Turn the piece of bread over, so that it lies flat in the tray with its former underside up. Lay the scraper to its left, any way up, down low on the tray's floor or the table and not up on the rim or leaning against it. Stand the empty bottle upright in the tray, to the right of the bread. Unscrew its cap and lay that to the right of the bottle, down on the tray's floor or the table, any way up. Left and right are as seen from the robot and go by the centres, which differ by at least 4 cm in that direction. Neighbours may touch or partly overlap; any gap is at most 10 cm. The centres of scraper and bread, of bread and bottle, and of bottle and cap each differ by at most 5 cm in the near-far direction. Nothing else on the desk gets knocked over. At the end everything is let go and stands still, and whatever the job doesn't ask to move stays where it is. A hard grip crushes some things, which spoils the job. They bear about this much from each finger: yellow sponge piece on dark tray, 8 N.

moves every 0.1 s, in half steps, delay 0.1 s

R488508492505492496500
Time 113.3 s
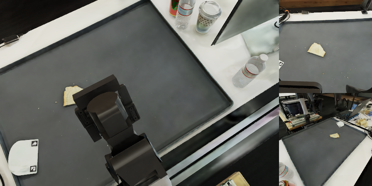C568 R473647290463565566587499550074

R476514485511486491500
R458530470519474483491
R450546461524466474491
R438558455530458465489
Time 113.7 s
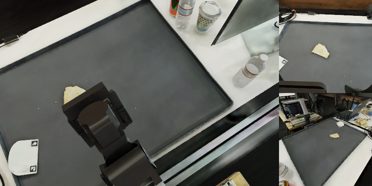C568 R467648286458563566581493558065

R430562457539454461500
R423562455545450458488
R424560457549450458500
R424552462552450459487
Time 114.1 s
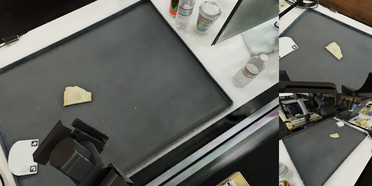C568 R453658275450561562557470576051

R422552462553450461500
R418556462552450459487
R415564461553448457500
R416566459553448457481
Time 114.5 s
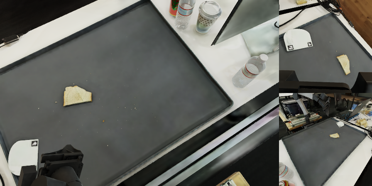C568 R439666265441556559525444579035

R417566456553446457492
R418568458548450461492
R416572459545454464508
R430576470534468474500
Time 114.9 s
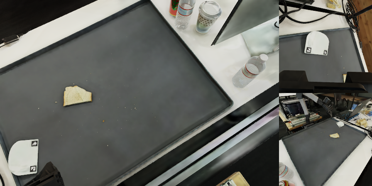C568 R424676256435555552490426566023

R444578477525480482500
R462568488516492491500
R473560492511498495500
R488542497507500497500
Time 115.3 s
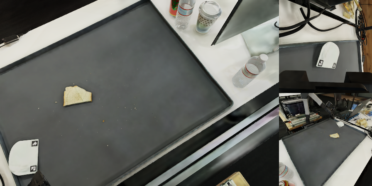C568 R414686251433555550476421556022

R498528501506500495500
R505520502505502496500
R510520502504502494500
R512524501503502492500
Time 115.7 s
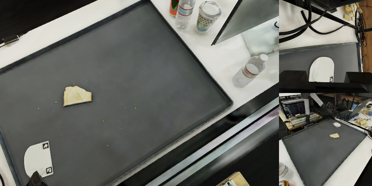C568 R412688251432553551478419555022

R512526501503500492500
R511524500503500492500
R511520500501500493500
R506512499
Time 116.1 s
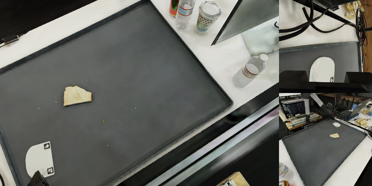C568 R413690251433554552476419554022

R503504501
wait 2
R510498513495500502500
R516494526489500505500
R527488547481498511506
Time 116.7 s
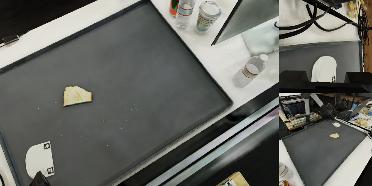C568 R414692251434555551475420554022

R533470564473498518506
R540454581464496527511
R542450584457490532506
R548458584452486530511
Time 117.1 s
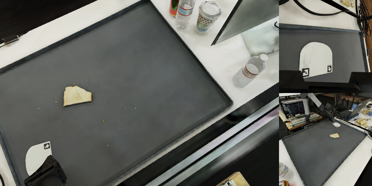C568 R421689265433556548484425564033

R550468578447482528506
R548478568444480527511
R541474567443478530506
R535470570446478535511
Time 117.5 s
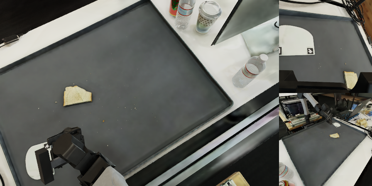C568 R434686285427557538495441580046

R534482570444478536506
R538506566443478534511
R539516564440478533506
R539520564443478534517
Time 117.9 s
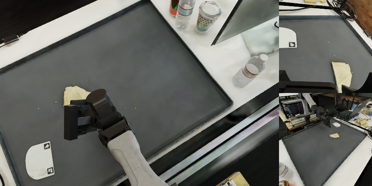C568 R443686303418551524503462592059

R537520564447480534512
R533514555456482533507
R528510544458484529500
R519502529466486526500
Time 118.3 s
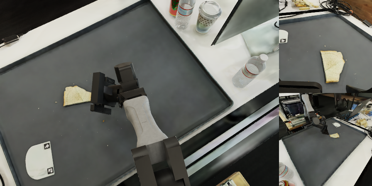C568 R452693319411544510504486599074

R513494520472488521500
R505488502481490517500
R499482494488492512500
R497480488491494510500
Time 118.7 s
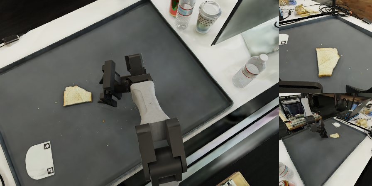C568 R454696324407538502501498600074

R497480493494496507500
R497480499496498506500
R498480501498498505500
R499482503
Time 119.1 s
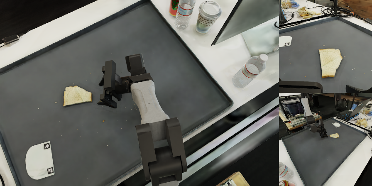C568 R454695322407536499499500600074

R501490502
hold
hold
hold
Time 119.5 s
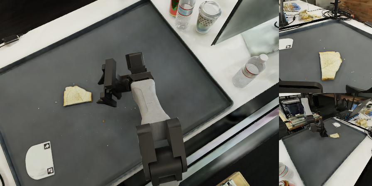C568 R454693322406534499499501600074

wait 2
R490512502
R480524504
R472532506
R468538508
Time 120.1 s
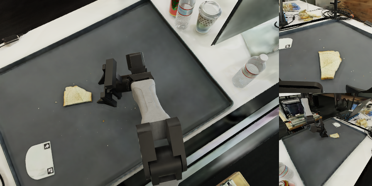C568 R454695323406534499499501600074

R464534503500504500500
R466530502
R469526505
R471522509501506497500
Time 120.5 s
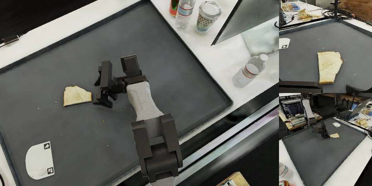C568 R449698323405533498498501600074

R470522507500506496500
R468522506500506496500
R464522503500504496500
R461522502498504496500
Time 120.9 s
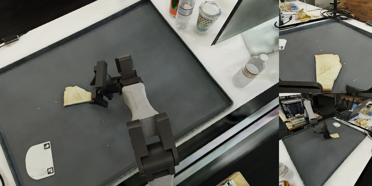C568 R444700324405533499499500600074

R461520502498506496500
R465514505501506497500
R471510509503506497500
R475510509503506497500
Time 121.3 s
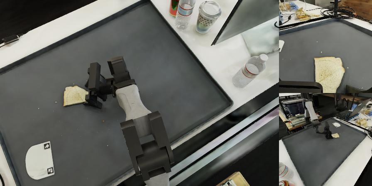C568 R439702323406533498499501600074

R479512507501506497500
R477512508
R481512506
R480514504
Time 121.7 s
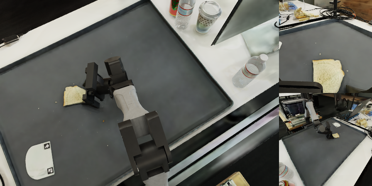C568 R437702324406533499499500600074

R479514503
R481514502
R485514500
R487514499
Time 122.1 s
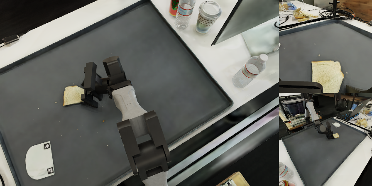C568 R436702325405532500500500600074

R489514500
R489514500
R489514500
R491514500
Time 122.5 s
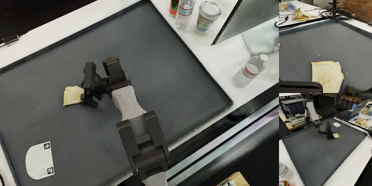C568 R435702325405533500500500600074

R493514499
R495514498
R496514495
R498514495
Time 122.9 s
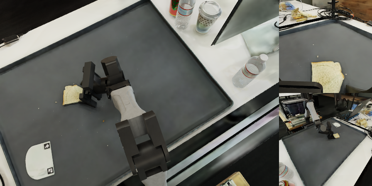C568 R434702325406533501501500600074

R498512495
R499512494
R499512494
R499512494
R499512494
R499512494
R499512494
R495510494
R492510492
R489508490
R486508489
R491508489
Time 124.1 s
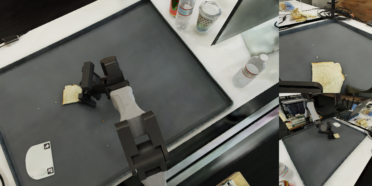C568 R433702325406533502502499600074

R495508489
R499510487
R499510487
R499508487
R499508487
R499508487
R499510487
R499508487
R499508487
R499508487
R499508487
R499508487
R499508487495498498485
R499508487495498498485
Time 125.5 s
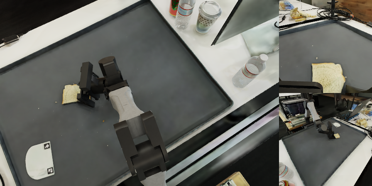C568 R432702325406533502502499600069

R500508491497498497494
R506508493
R506508493
R506508493
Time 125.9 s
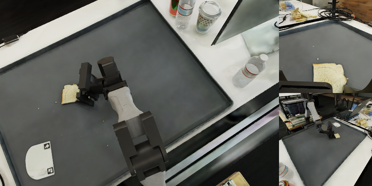C568 R432702325406533501501499600062

R506498493
R505488491
R505480491
R506470493
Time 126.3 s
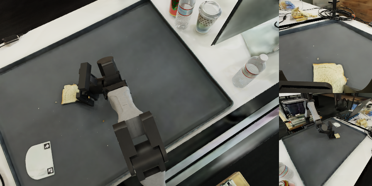C568 R432702325406534501501499600062

R506472493
R506472493
R506472493
R506472493
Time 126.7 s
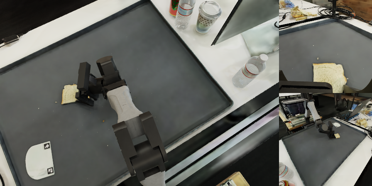C568 R432702325406535501501499600062

R506472493
R506472493
R505472496
R502474499
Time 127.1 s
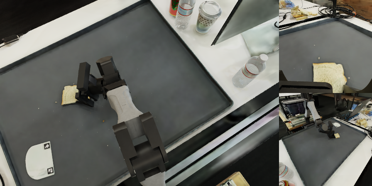C568 R432702324407536500501501600062

R500476504502500505500
R499478507505500506500
R498478510508500508500
R498480510510500507500
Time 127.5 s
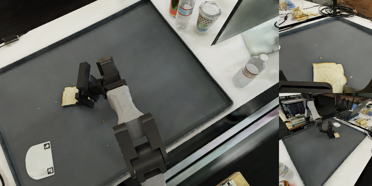C568 R433701322407537499501505600062

R497480512510500507500
R495484513509500505500
R496490511506500504500
R499494507
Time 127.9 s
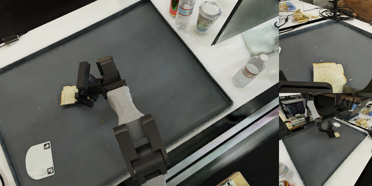C568 R432699323406535500501502600062

R500498504
hold
hold
hold
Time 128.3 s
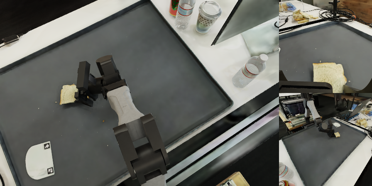C568 R432699323406534500500501600062

hold
R504482494501498497500
R506460489502498495500
R515448469504490481500
R524440456509482470500
R533452450513478459500
R537474435511474451500
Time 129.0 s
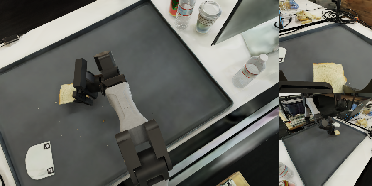C568 R433689321408539498496497600062

R541502425506474445500
R545518423504474441500
R549520428505474438500
R550512436511476440500
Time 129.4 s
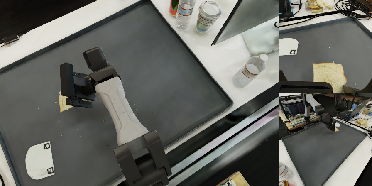C568 R436684313419558490482492598062

R550504445513476442500
R550500449516476443500
R547498457519476444500
R546496462520476443500
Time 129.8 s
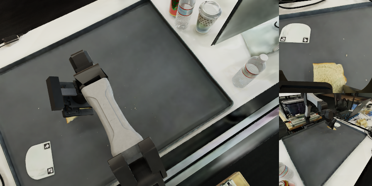C568 R439684305436576486469491595062

R546496466521476445500
R544494472523476444500
R544494476526478445500
R544492480527478447500
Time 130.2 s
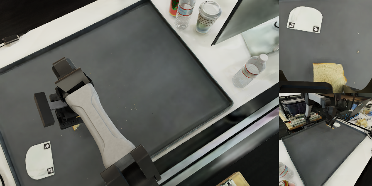C568 R442683300457590488456491589062

R542490486529478448500
R542490490529476448500
R539490494530476449500
R537492495530476449500
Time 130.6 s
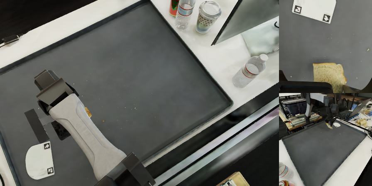C568 R444683297479598496444491582061

R536492497532476449500
R536496497532478449500
R537500499532476449500
R536500502533476450500
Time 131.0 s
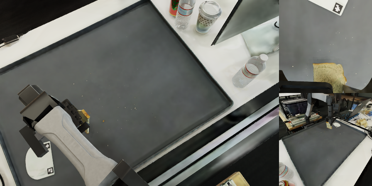C568 R445682295498600510433491574061

R531498506536476453500
R523496512540474456500
R516496517541474460500
R511496519544474461500
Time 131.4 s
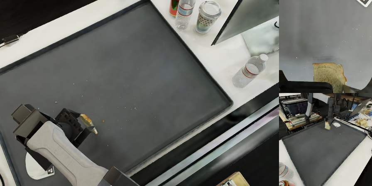C568 R449684293516596524423497564061

R510496522541476464500
R507494521538476468500
R505488522530482478500
R503484521520488487500
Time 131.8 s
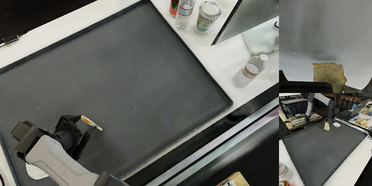C568 R450686293527587541416500554061

R501482517514494492500
R501484513510496493500
R503490507508496492500
R503490507506496493500
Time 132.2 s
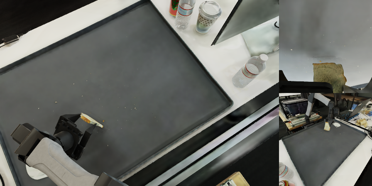C568 R450685295527584546415499553061

R502494505504496494500
R503496501
hold
hold
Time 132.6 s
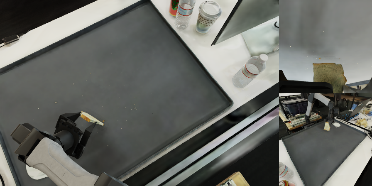C568 R450684296529582549414500551061

hold
R501502497
R501504497
hold
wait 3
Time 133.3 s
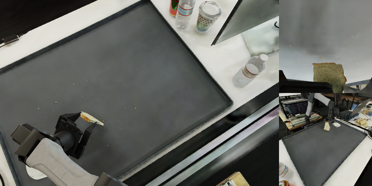C568 R450684296529582549414500551061

hold
R498514496
R497526493
R493538490
R490542491
R483534486
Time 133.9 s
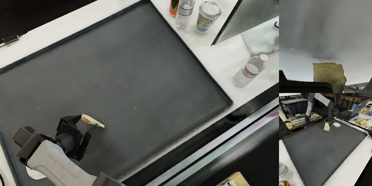C568 R450686294529582549413502550061

R479530478
R476526471
R476526467
R481528467497506499500
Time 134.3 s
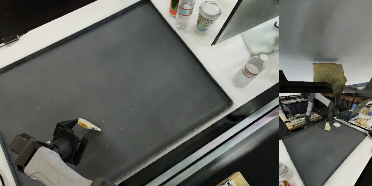C568 R447687290526582550413498549061

R485532467495506498500
R486534469493506499500
R484538468489506500500
R484542470486506502500
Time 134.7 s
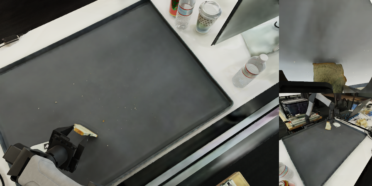C568 R444689285526582550413497549061

R484546474484506503500
R486546478484506503500
R488546479482504504500
R489548481482504504500
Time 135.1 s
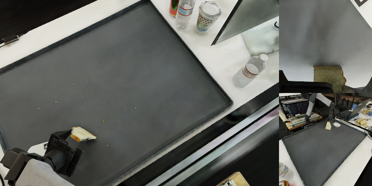C568 R442691282524584548413497549061

R489552481480504504500
R490554483480504504500
R490554483480504504500
R490552483482504504513
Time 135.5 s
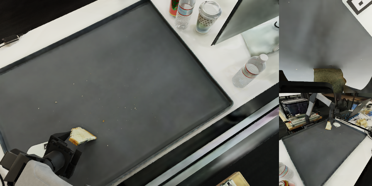C568 R441692281523586546413497549061

R489550485484504503513
R492544488487504501508
R498540495490504498500
R500534496492506497500
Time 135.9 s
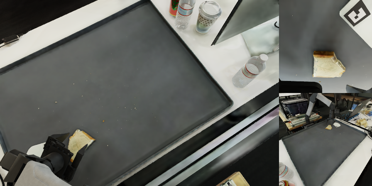C568 R440694279521588542413497549075

R501534497492506497500
R501532497492504497500
R499524498495504498500
R497510499
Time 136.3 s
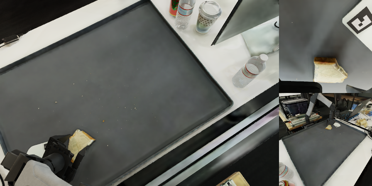C568 R440697278523589539413500549075

R496500502
R497496503
R497496503
R497496503
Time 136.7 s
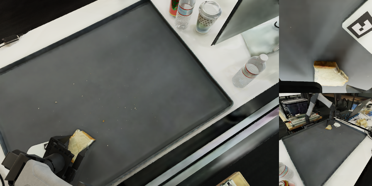C568 R440699278523589538414501550075

hold
hold
hold
hold
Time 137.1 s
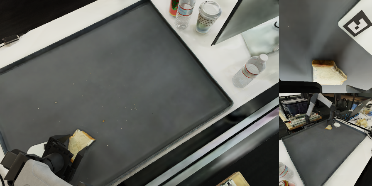C568 R439698278522590539414500551075

hold
R499486494496498502500
R497470488495498502500
R493438485489502509500
R494410481484506514500
R512416508489524525500
R538434536494540531500
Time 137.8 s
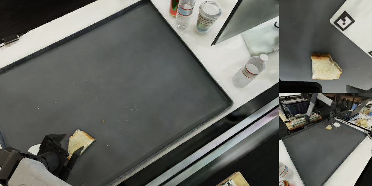C568 R437692278519592534415498552075

R563460557499554533500
R568474570504558533500
R560480570510560537500
R552482569513558540500
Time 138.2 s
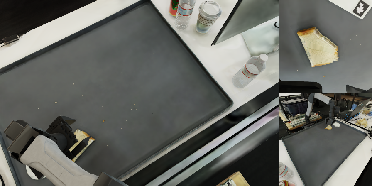C568 R446687289515595529434488574075

R554482568516558541500
R559480568517558543500
R563480568519560542500
R563476568521560543500
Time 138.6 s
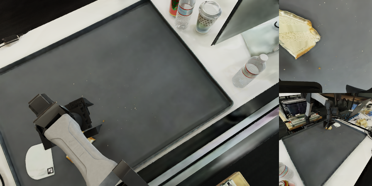C568 R457688301509595531463474589075

R565476567521558543500
R567476567523558542500
R572472564525558541500
R576470563525558541500
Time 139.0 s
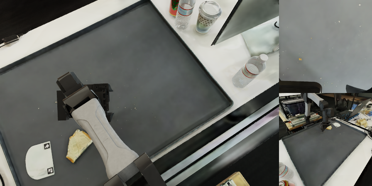C568 R470687313504593537499463593075

R581468558527558541500
R584466557529558540500
R588464555530556539500
R589462552530556539500
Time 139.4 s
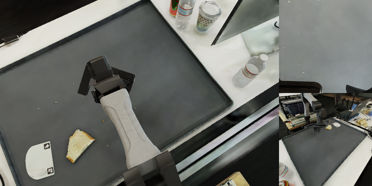C568 R486686323502589546536457583075

R594460548532556538500
R599456546534556537500
R605454539536556537500
R608450535538554536500
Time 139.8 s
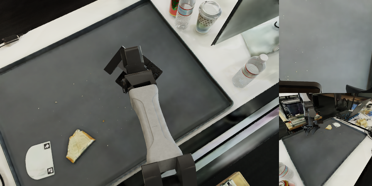C568 R505683332505583555566456561075

R611448529539554533500
R613446527541552532500
R616444520542552531500
R618442515544552531500
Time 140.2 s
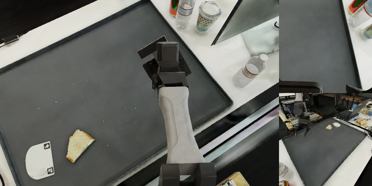C568 R526679336512575565587460530075

R623436506546552530500
R627432500550552528500
R629428491551550526500
R631424484552550523500
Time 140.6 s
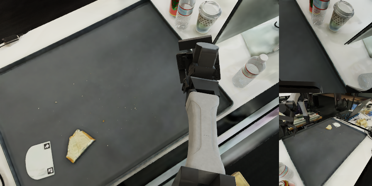C568 R549674337524565572595470495075

R629422475551548521500
R626420468553546520500
R609424465549538516500
R591430464545532513500
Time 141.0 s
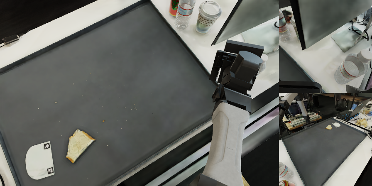C568 R574667332540552576591485462075

R562438472539524509500
R545446478531518506500
R518458487523508503500
R500466496516502502500
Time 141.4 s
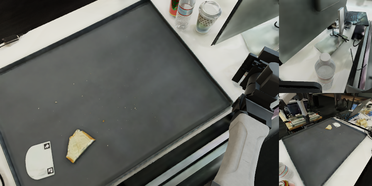C568 R588662327550543576584497446075

R488472499511498500500
R486474498508498499500
R487474495507498497500
R487474495507498497500
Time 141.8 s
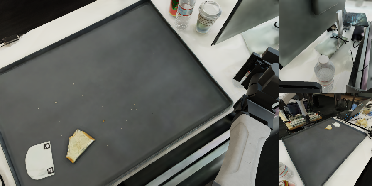C568 R588661327550541577584500446075

R491476495507500497500
R495484498
R498496501
R500508500
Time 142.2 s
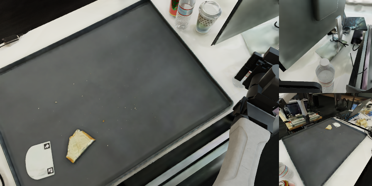C568 R588657326550537578584500446075

R499510498
R499508498
R500508500
R500506500
R500506500
R500506500
R498506501
R498506501
R499526507
R500546515498498501500
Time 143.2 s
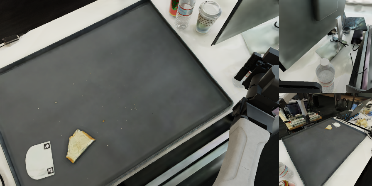C568 R587657326550537578584500446075

R502568525
R507580536498496501500
R518576545
R524562549
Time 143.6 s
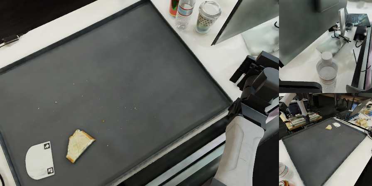C568 R587667329549539578585500447075

R522532540
R523510542506500495500
R524490544510500493500
R528482549512498492500
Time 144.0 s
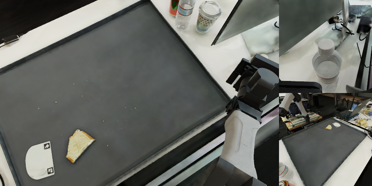C568 R589677332548543577585500447075

R522486540508498494500
R519492533506500495500
R517496529
R519498529
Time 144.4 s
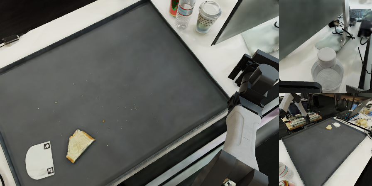C568 R591677337548540578585500447075

R518498531
R517498529
R517496529
R515494524
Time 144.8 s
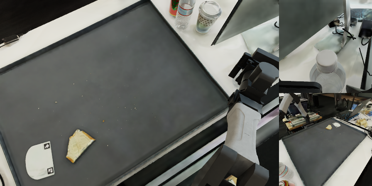C568 R593679339548540578585500447075

R513490518
R509490516
R509488516
R509488516
R509490516
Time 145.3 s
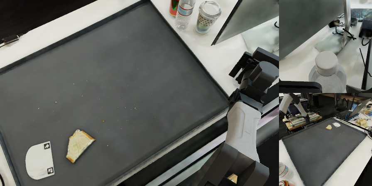C568 R593679340548540578585500447075

R508492514
R506496508
hold
hold
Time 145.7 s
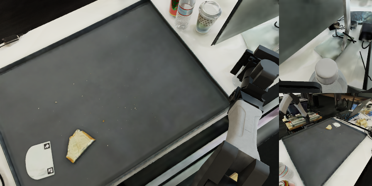C568 R594678342549538579585500447075

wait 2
R500500500500500500495
R500500500500500500495
R499502498500500500489
R499502498500500500489
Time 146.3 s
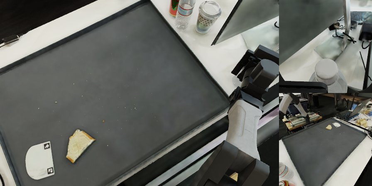C568 R594678342549538579585500447066

R499502498500500500489
R499502498498500501489
R499502498498500501495
R499502498498500501489
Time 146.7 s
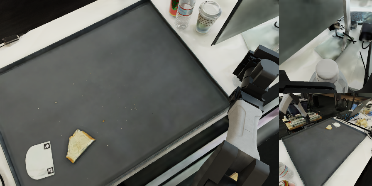C568 R594678342549538579585500447057

R499502498500500500495
R499502498500500500495
R498484496498500501495
R496468495500500500505
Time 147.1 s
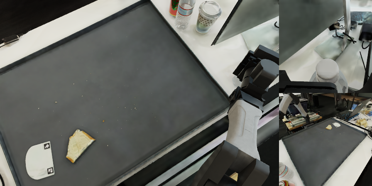C568 R594678342549538579585500447056

R495438494
R493408490
R483380481500498500500
R471358474
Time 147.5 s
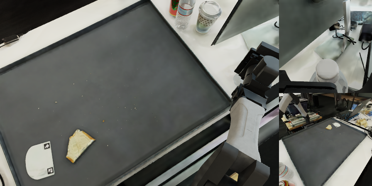C568 R595674342548539578585500447056

R425372455502488499500
R386400441502480499500
R351446431498472501500
R337486428495468502500
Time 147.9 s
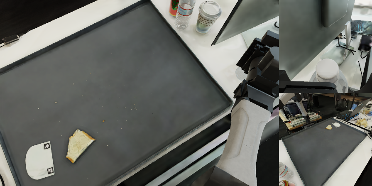C568 R585654338545535582587500451056

R335510429493466503500
R338514430492468501500
R341504428494466501500
R343496428497466499500
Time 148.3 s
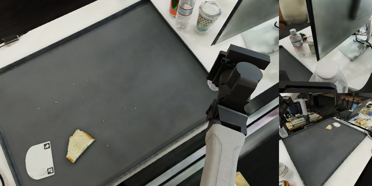C568 R558654328530537588595501468056

R347496426500464500500
R348504425498462501500
R348514425496460500500
R348520425494458501500
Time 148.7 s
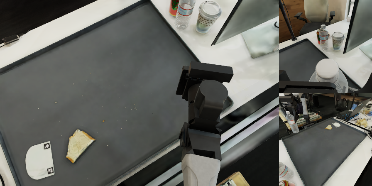C568 R532652319512535593599500488056

R350524422493456499500
R353526421493456499500
R356528422493454499500
R358528423493454499500
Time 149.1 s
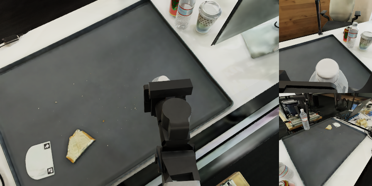C568 R505652309487535593599500514056

R361530424493454499500
R363530423495454498500
R380540431495460498500
R396548439497466497500
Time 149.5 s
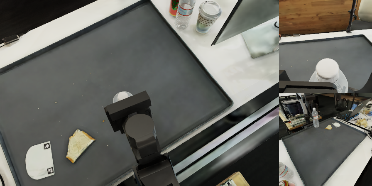C568 R479655298460536584590500543056

R439562461497482499500
R468570482501492502500
R493572499
R502566505503504503500
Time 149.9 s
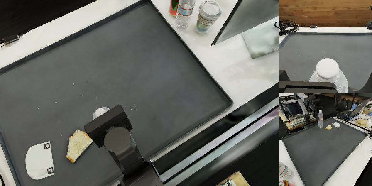C568 R467666290449540576583500556056

R501544508506504504500
R500526509507504506500
R502516510508504508500
R503514507507504506500
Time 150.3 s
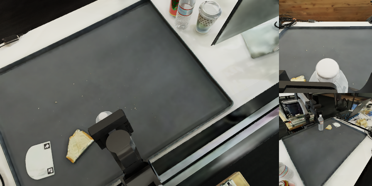C568 R467675291450541576583500555056

R504516505504504505500
R503516501
R505510502
R506506499
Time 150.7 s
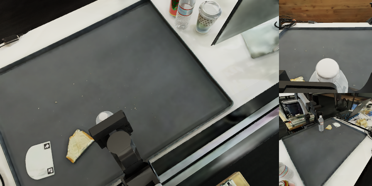C568 R466677292449539577583500555056

R506504499
R508506499
R508508499
R505506498
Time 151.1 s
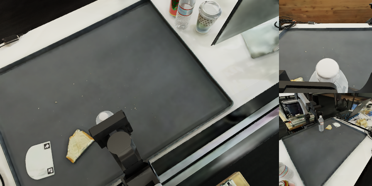C568 R466677292449538577584500555056

R503502497
hold
R504500498
hold
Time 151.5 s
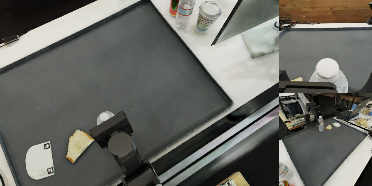C568 R467677292450537578584500554056

hold
hold
R501500497500500500518
R501500497500500500518
R501498497500500500513
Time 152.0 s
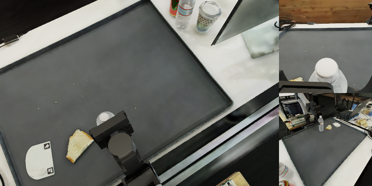C568 R467677291450537578584500554068

R500498500
R501484497
R502468495
R507438490497500499500
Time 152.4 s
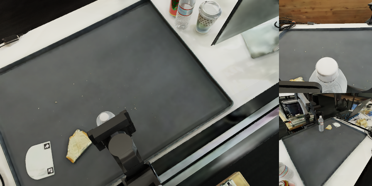C568 R467677291450537578584500554075

R507408490497502499500
R512392484482512495493
R520398471467522490493
R524434465449530483493
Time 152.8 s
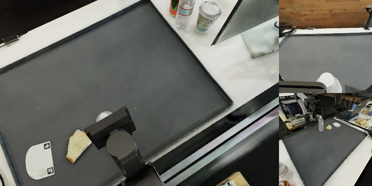C568 R468661290452537579586502551067

R525474463436536478500
R525518467426538472491
R525532467423540471500
R522526471426542472484
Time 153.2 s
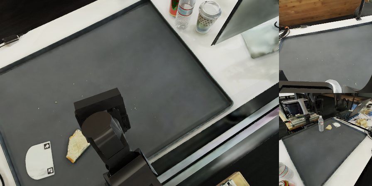C568 R468649289466557575593507537057

R518514472430542474491
R515508474437540477494
R515508469440536478506
R517510469450530481500
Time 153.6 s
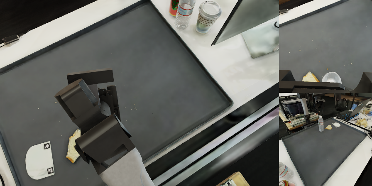C568 R467648290485580558598506516046

R517510470458524484500
R517510470470516487500
R514508476481510491500
R508506483489504494500
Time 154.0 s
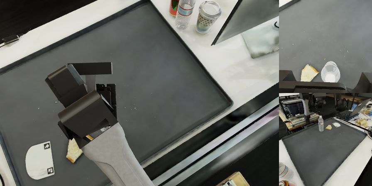C568 R468648287496590544600502505045

R504504494492502497500
hold
R497500503
R495502504
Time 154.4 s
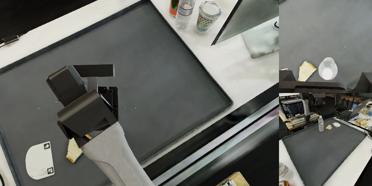C568 R469649285499591541600500503045

R496504502
hold
hold
hold
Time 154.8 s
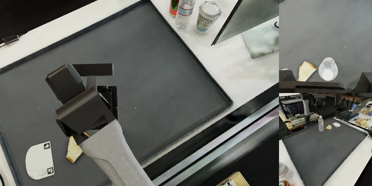C568 R469649286499591540600500503045

hold
R498510505498510501500
R497520512496518502500
R498528516494526501500
R500528515494526501500
R501524513496524500500
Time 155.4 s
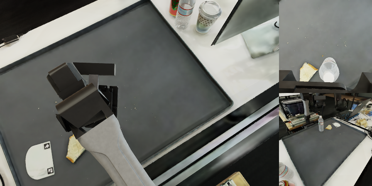C568 R468652287501593538600501496045

R504518509498520501500
R505516506497518499500
R508520508497518499500
R506524508495520498500
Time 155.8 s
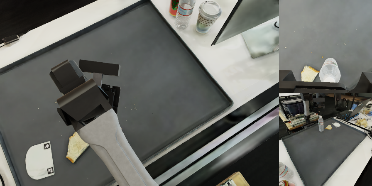C568 R468654288503593536599502486045

R508524508496518495500
R507520506496512495500
R507514501498508496500
R509508500500504496500
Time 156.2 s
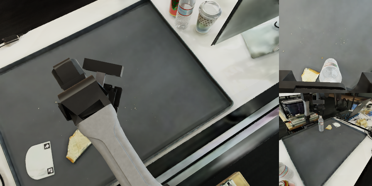C568 R467656289505594533598502479045

R509508500
R508508499
R508508499
R506506499
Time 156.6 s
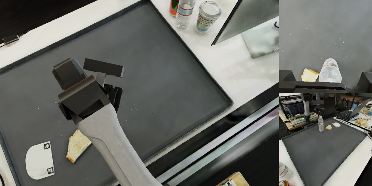C568 R468657289506594533598501478045

R504500500
R501496502
R501496502
hold
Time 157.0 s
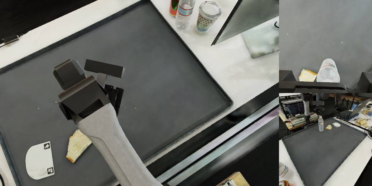C568 R469658289508594533597499477045

hold
R498496501
R498496501
R498496501
R498496501
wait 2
R499496498501500502495
R499498498500500500495
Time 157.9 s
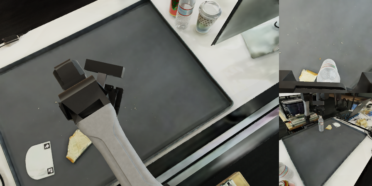C568 R469658289508594533597500477044

R499498498500500500489
R500500500498500501489
R500500500498500501489
R500500500498500501489
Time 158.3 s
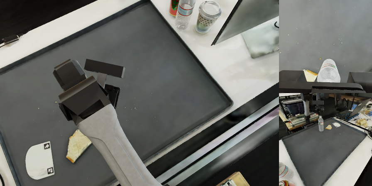C568 R469657289508594534597500477026

R500500500498500501495
R500500500498500501489
R500500500498500501495
R499500498500500500495
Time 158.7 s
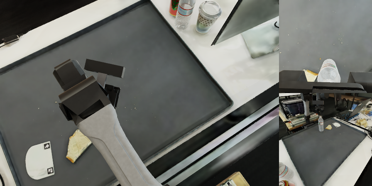C568 R469657289508594534597500477025

R498514496495498498495
R498528495489496494505
R498528495489490494500
R500526496489484496500
R500526496489472496500
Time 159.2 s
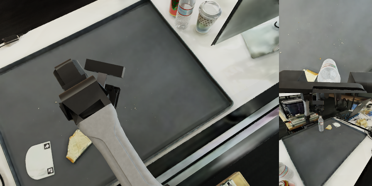C568 R469657289507594533598500478025

R500526496491460495500
R499528494491450495500
R499528494491444495500
R500526496491442495500
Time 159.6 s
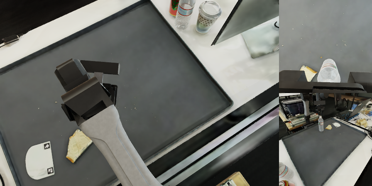C568 R469657289502594534600500495025

R500528496490440493500
R502528495490440493500
R502528495491440495500
R504528494491440495500
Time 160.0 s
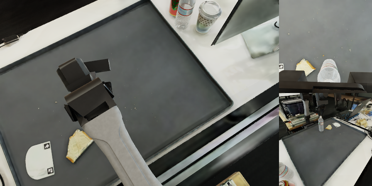C568 R468657290493594533598500521025

R504528494491438495500
R501528493493438494500
R501528493492438492500
R501528493492438492500
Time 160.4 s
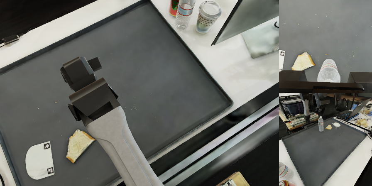C568 R468657290484594530588500547025

R504528494490438493500
R503522497493438494500
R503518497494440496500
R503512497497438497500
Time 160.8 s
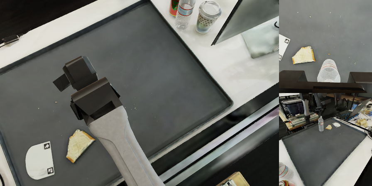C568 R468657289476594524572500570025

R501508497498438496500
R499504498499438498500
R496500500501438497500
R497500499499440498500
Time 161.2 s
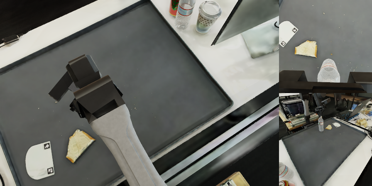C568 R468656289470594518550499587025

R497504499498442496500
R498492496499460503500
R498478496499478512500
R498466496502494519500
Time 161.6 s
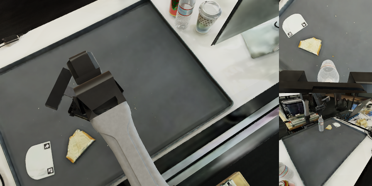C568 R468654290465593512529498596025

R498458496503504523500
R497470493503504516500
R494476492503502512500
R493484494503500507500
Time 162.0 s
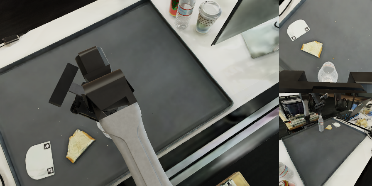C568 R469650290457590513529500596025

R493490499
R496492500
R496494500
R496494502
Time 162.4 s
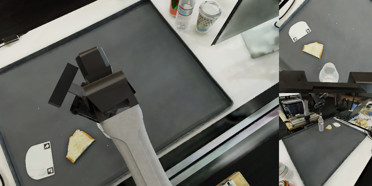C568 R468649289456589513529501596025

R496494502
R496494502
R496496502
hold
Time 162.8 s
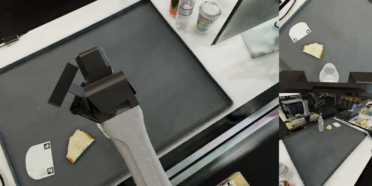C568 R468648289455588514530500595025

hold
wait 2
R517500508500506500500
R532500514499512498500
R560498526499522498500
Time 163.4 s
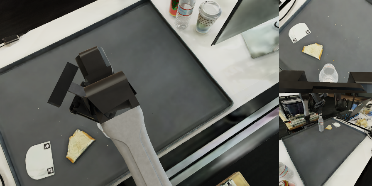C568 R468648290455588515531500595025

R583500533499528498500
R603500540497536499500
R613500542497538499500
R598530538494548496500
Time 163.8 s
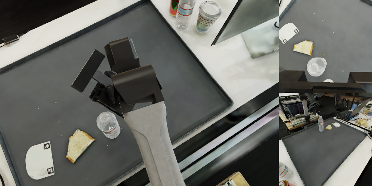C568 R482647296458588523547499589025

R578558533491556495500
R543604523485564491500
R516632521483570490500
R504646524486572489500
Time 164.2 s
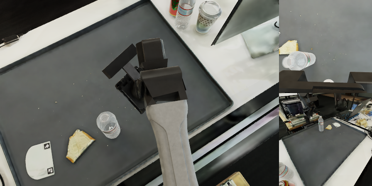C568 R494656300467590529570503572025

R499646531492572486500
R499640533497562488500
R500636535502552490500
R502626530504534494500
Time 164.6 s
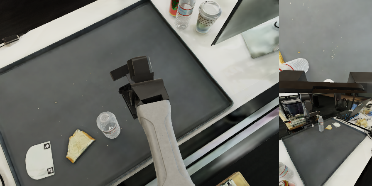C568 R493678300481594529588503547025

R503622523502520495500
R502602519500510496500
R503584516500506496500
R502570510
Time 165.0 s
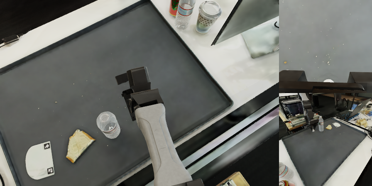C568 R493692303485593532593502538025

R503564503498502495500
R505558496495502494500
R506554493493502494500
R506546489490500493515
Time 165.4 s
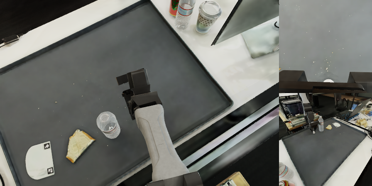C568 R493697305485592536593501537025

R504542485490500493515
R505540482489500494511
R507540482489500494500
R506540480489500494500
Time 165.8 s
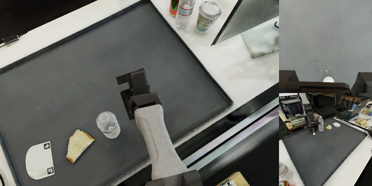C568 R493697306484592537593501537040

R508540479488500492500
R507534482489500494500
R506520489493500494500
R504506494
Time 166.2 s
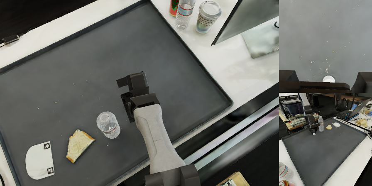C568 R493702304486594533593501537040

hold
hold
hold
R499482498
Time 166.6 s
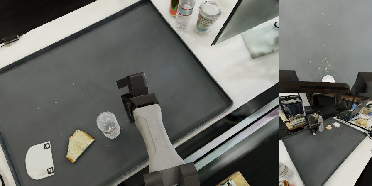C568 R494702303488594532593500537040

R499468498
R501440497
R503410503
R516380506508502503500
R530362504511504504500
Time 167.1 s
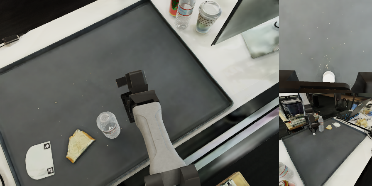C568 R494697303488595530593500537040

R540368496508504503500
R548382490505504502500
R541412484
R532432479499500503500
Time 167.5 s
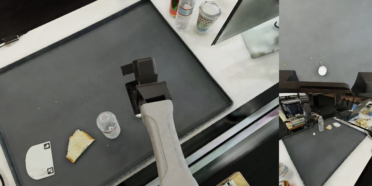C568 R499680305489593536595499533040

R518452481
R507464486
R500468491503496503500
R498468496506496504500
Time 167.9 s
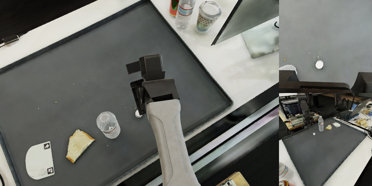C568 R502676303490594533595499532040

R498468501506496504500
R499468503508496503500
R499472503508496503500
R501482502505498502500
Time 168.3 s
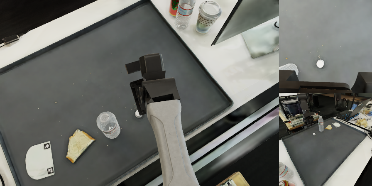C568 R502674303489593534594499533040

R500492500
R501502502
R500506500
R502506499
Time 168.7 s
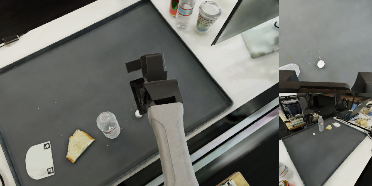C568 R502672303488592536594500534040

R501506502
R501506502
R500506500
R500506500
R500506500
R500506500
R500506500
R500506500
R500506500
R500504500
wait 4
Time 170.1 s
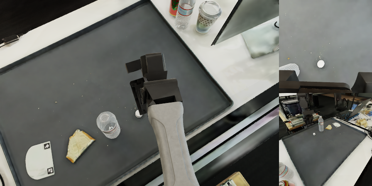C568 R502672303488593535594500534040

hold
hold
hold
hold
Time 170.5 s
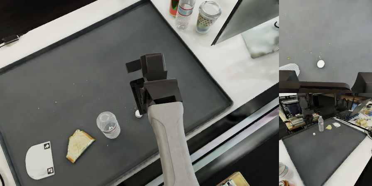C568 R502672303488593535594500534040

done
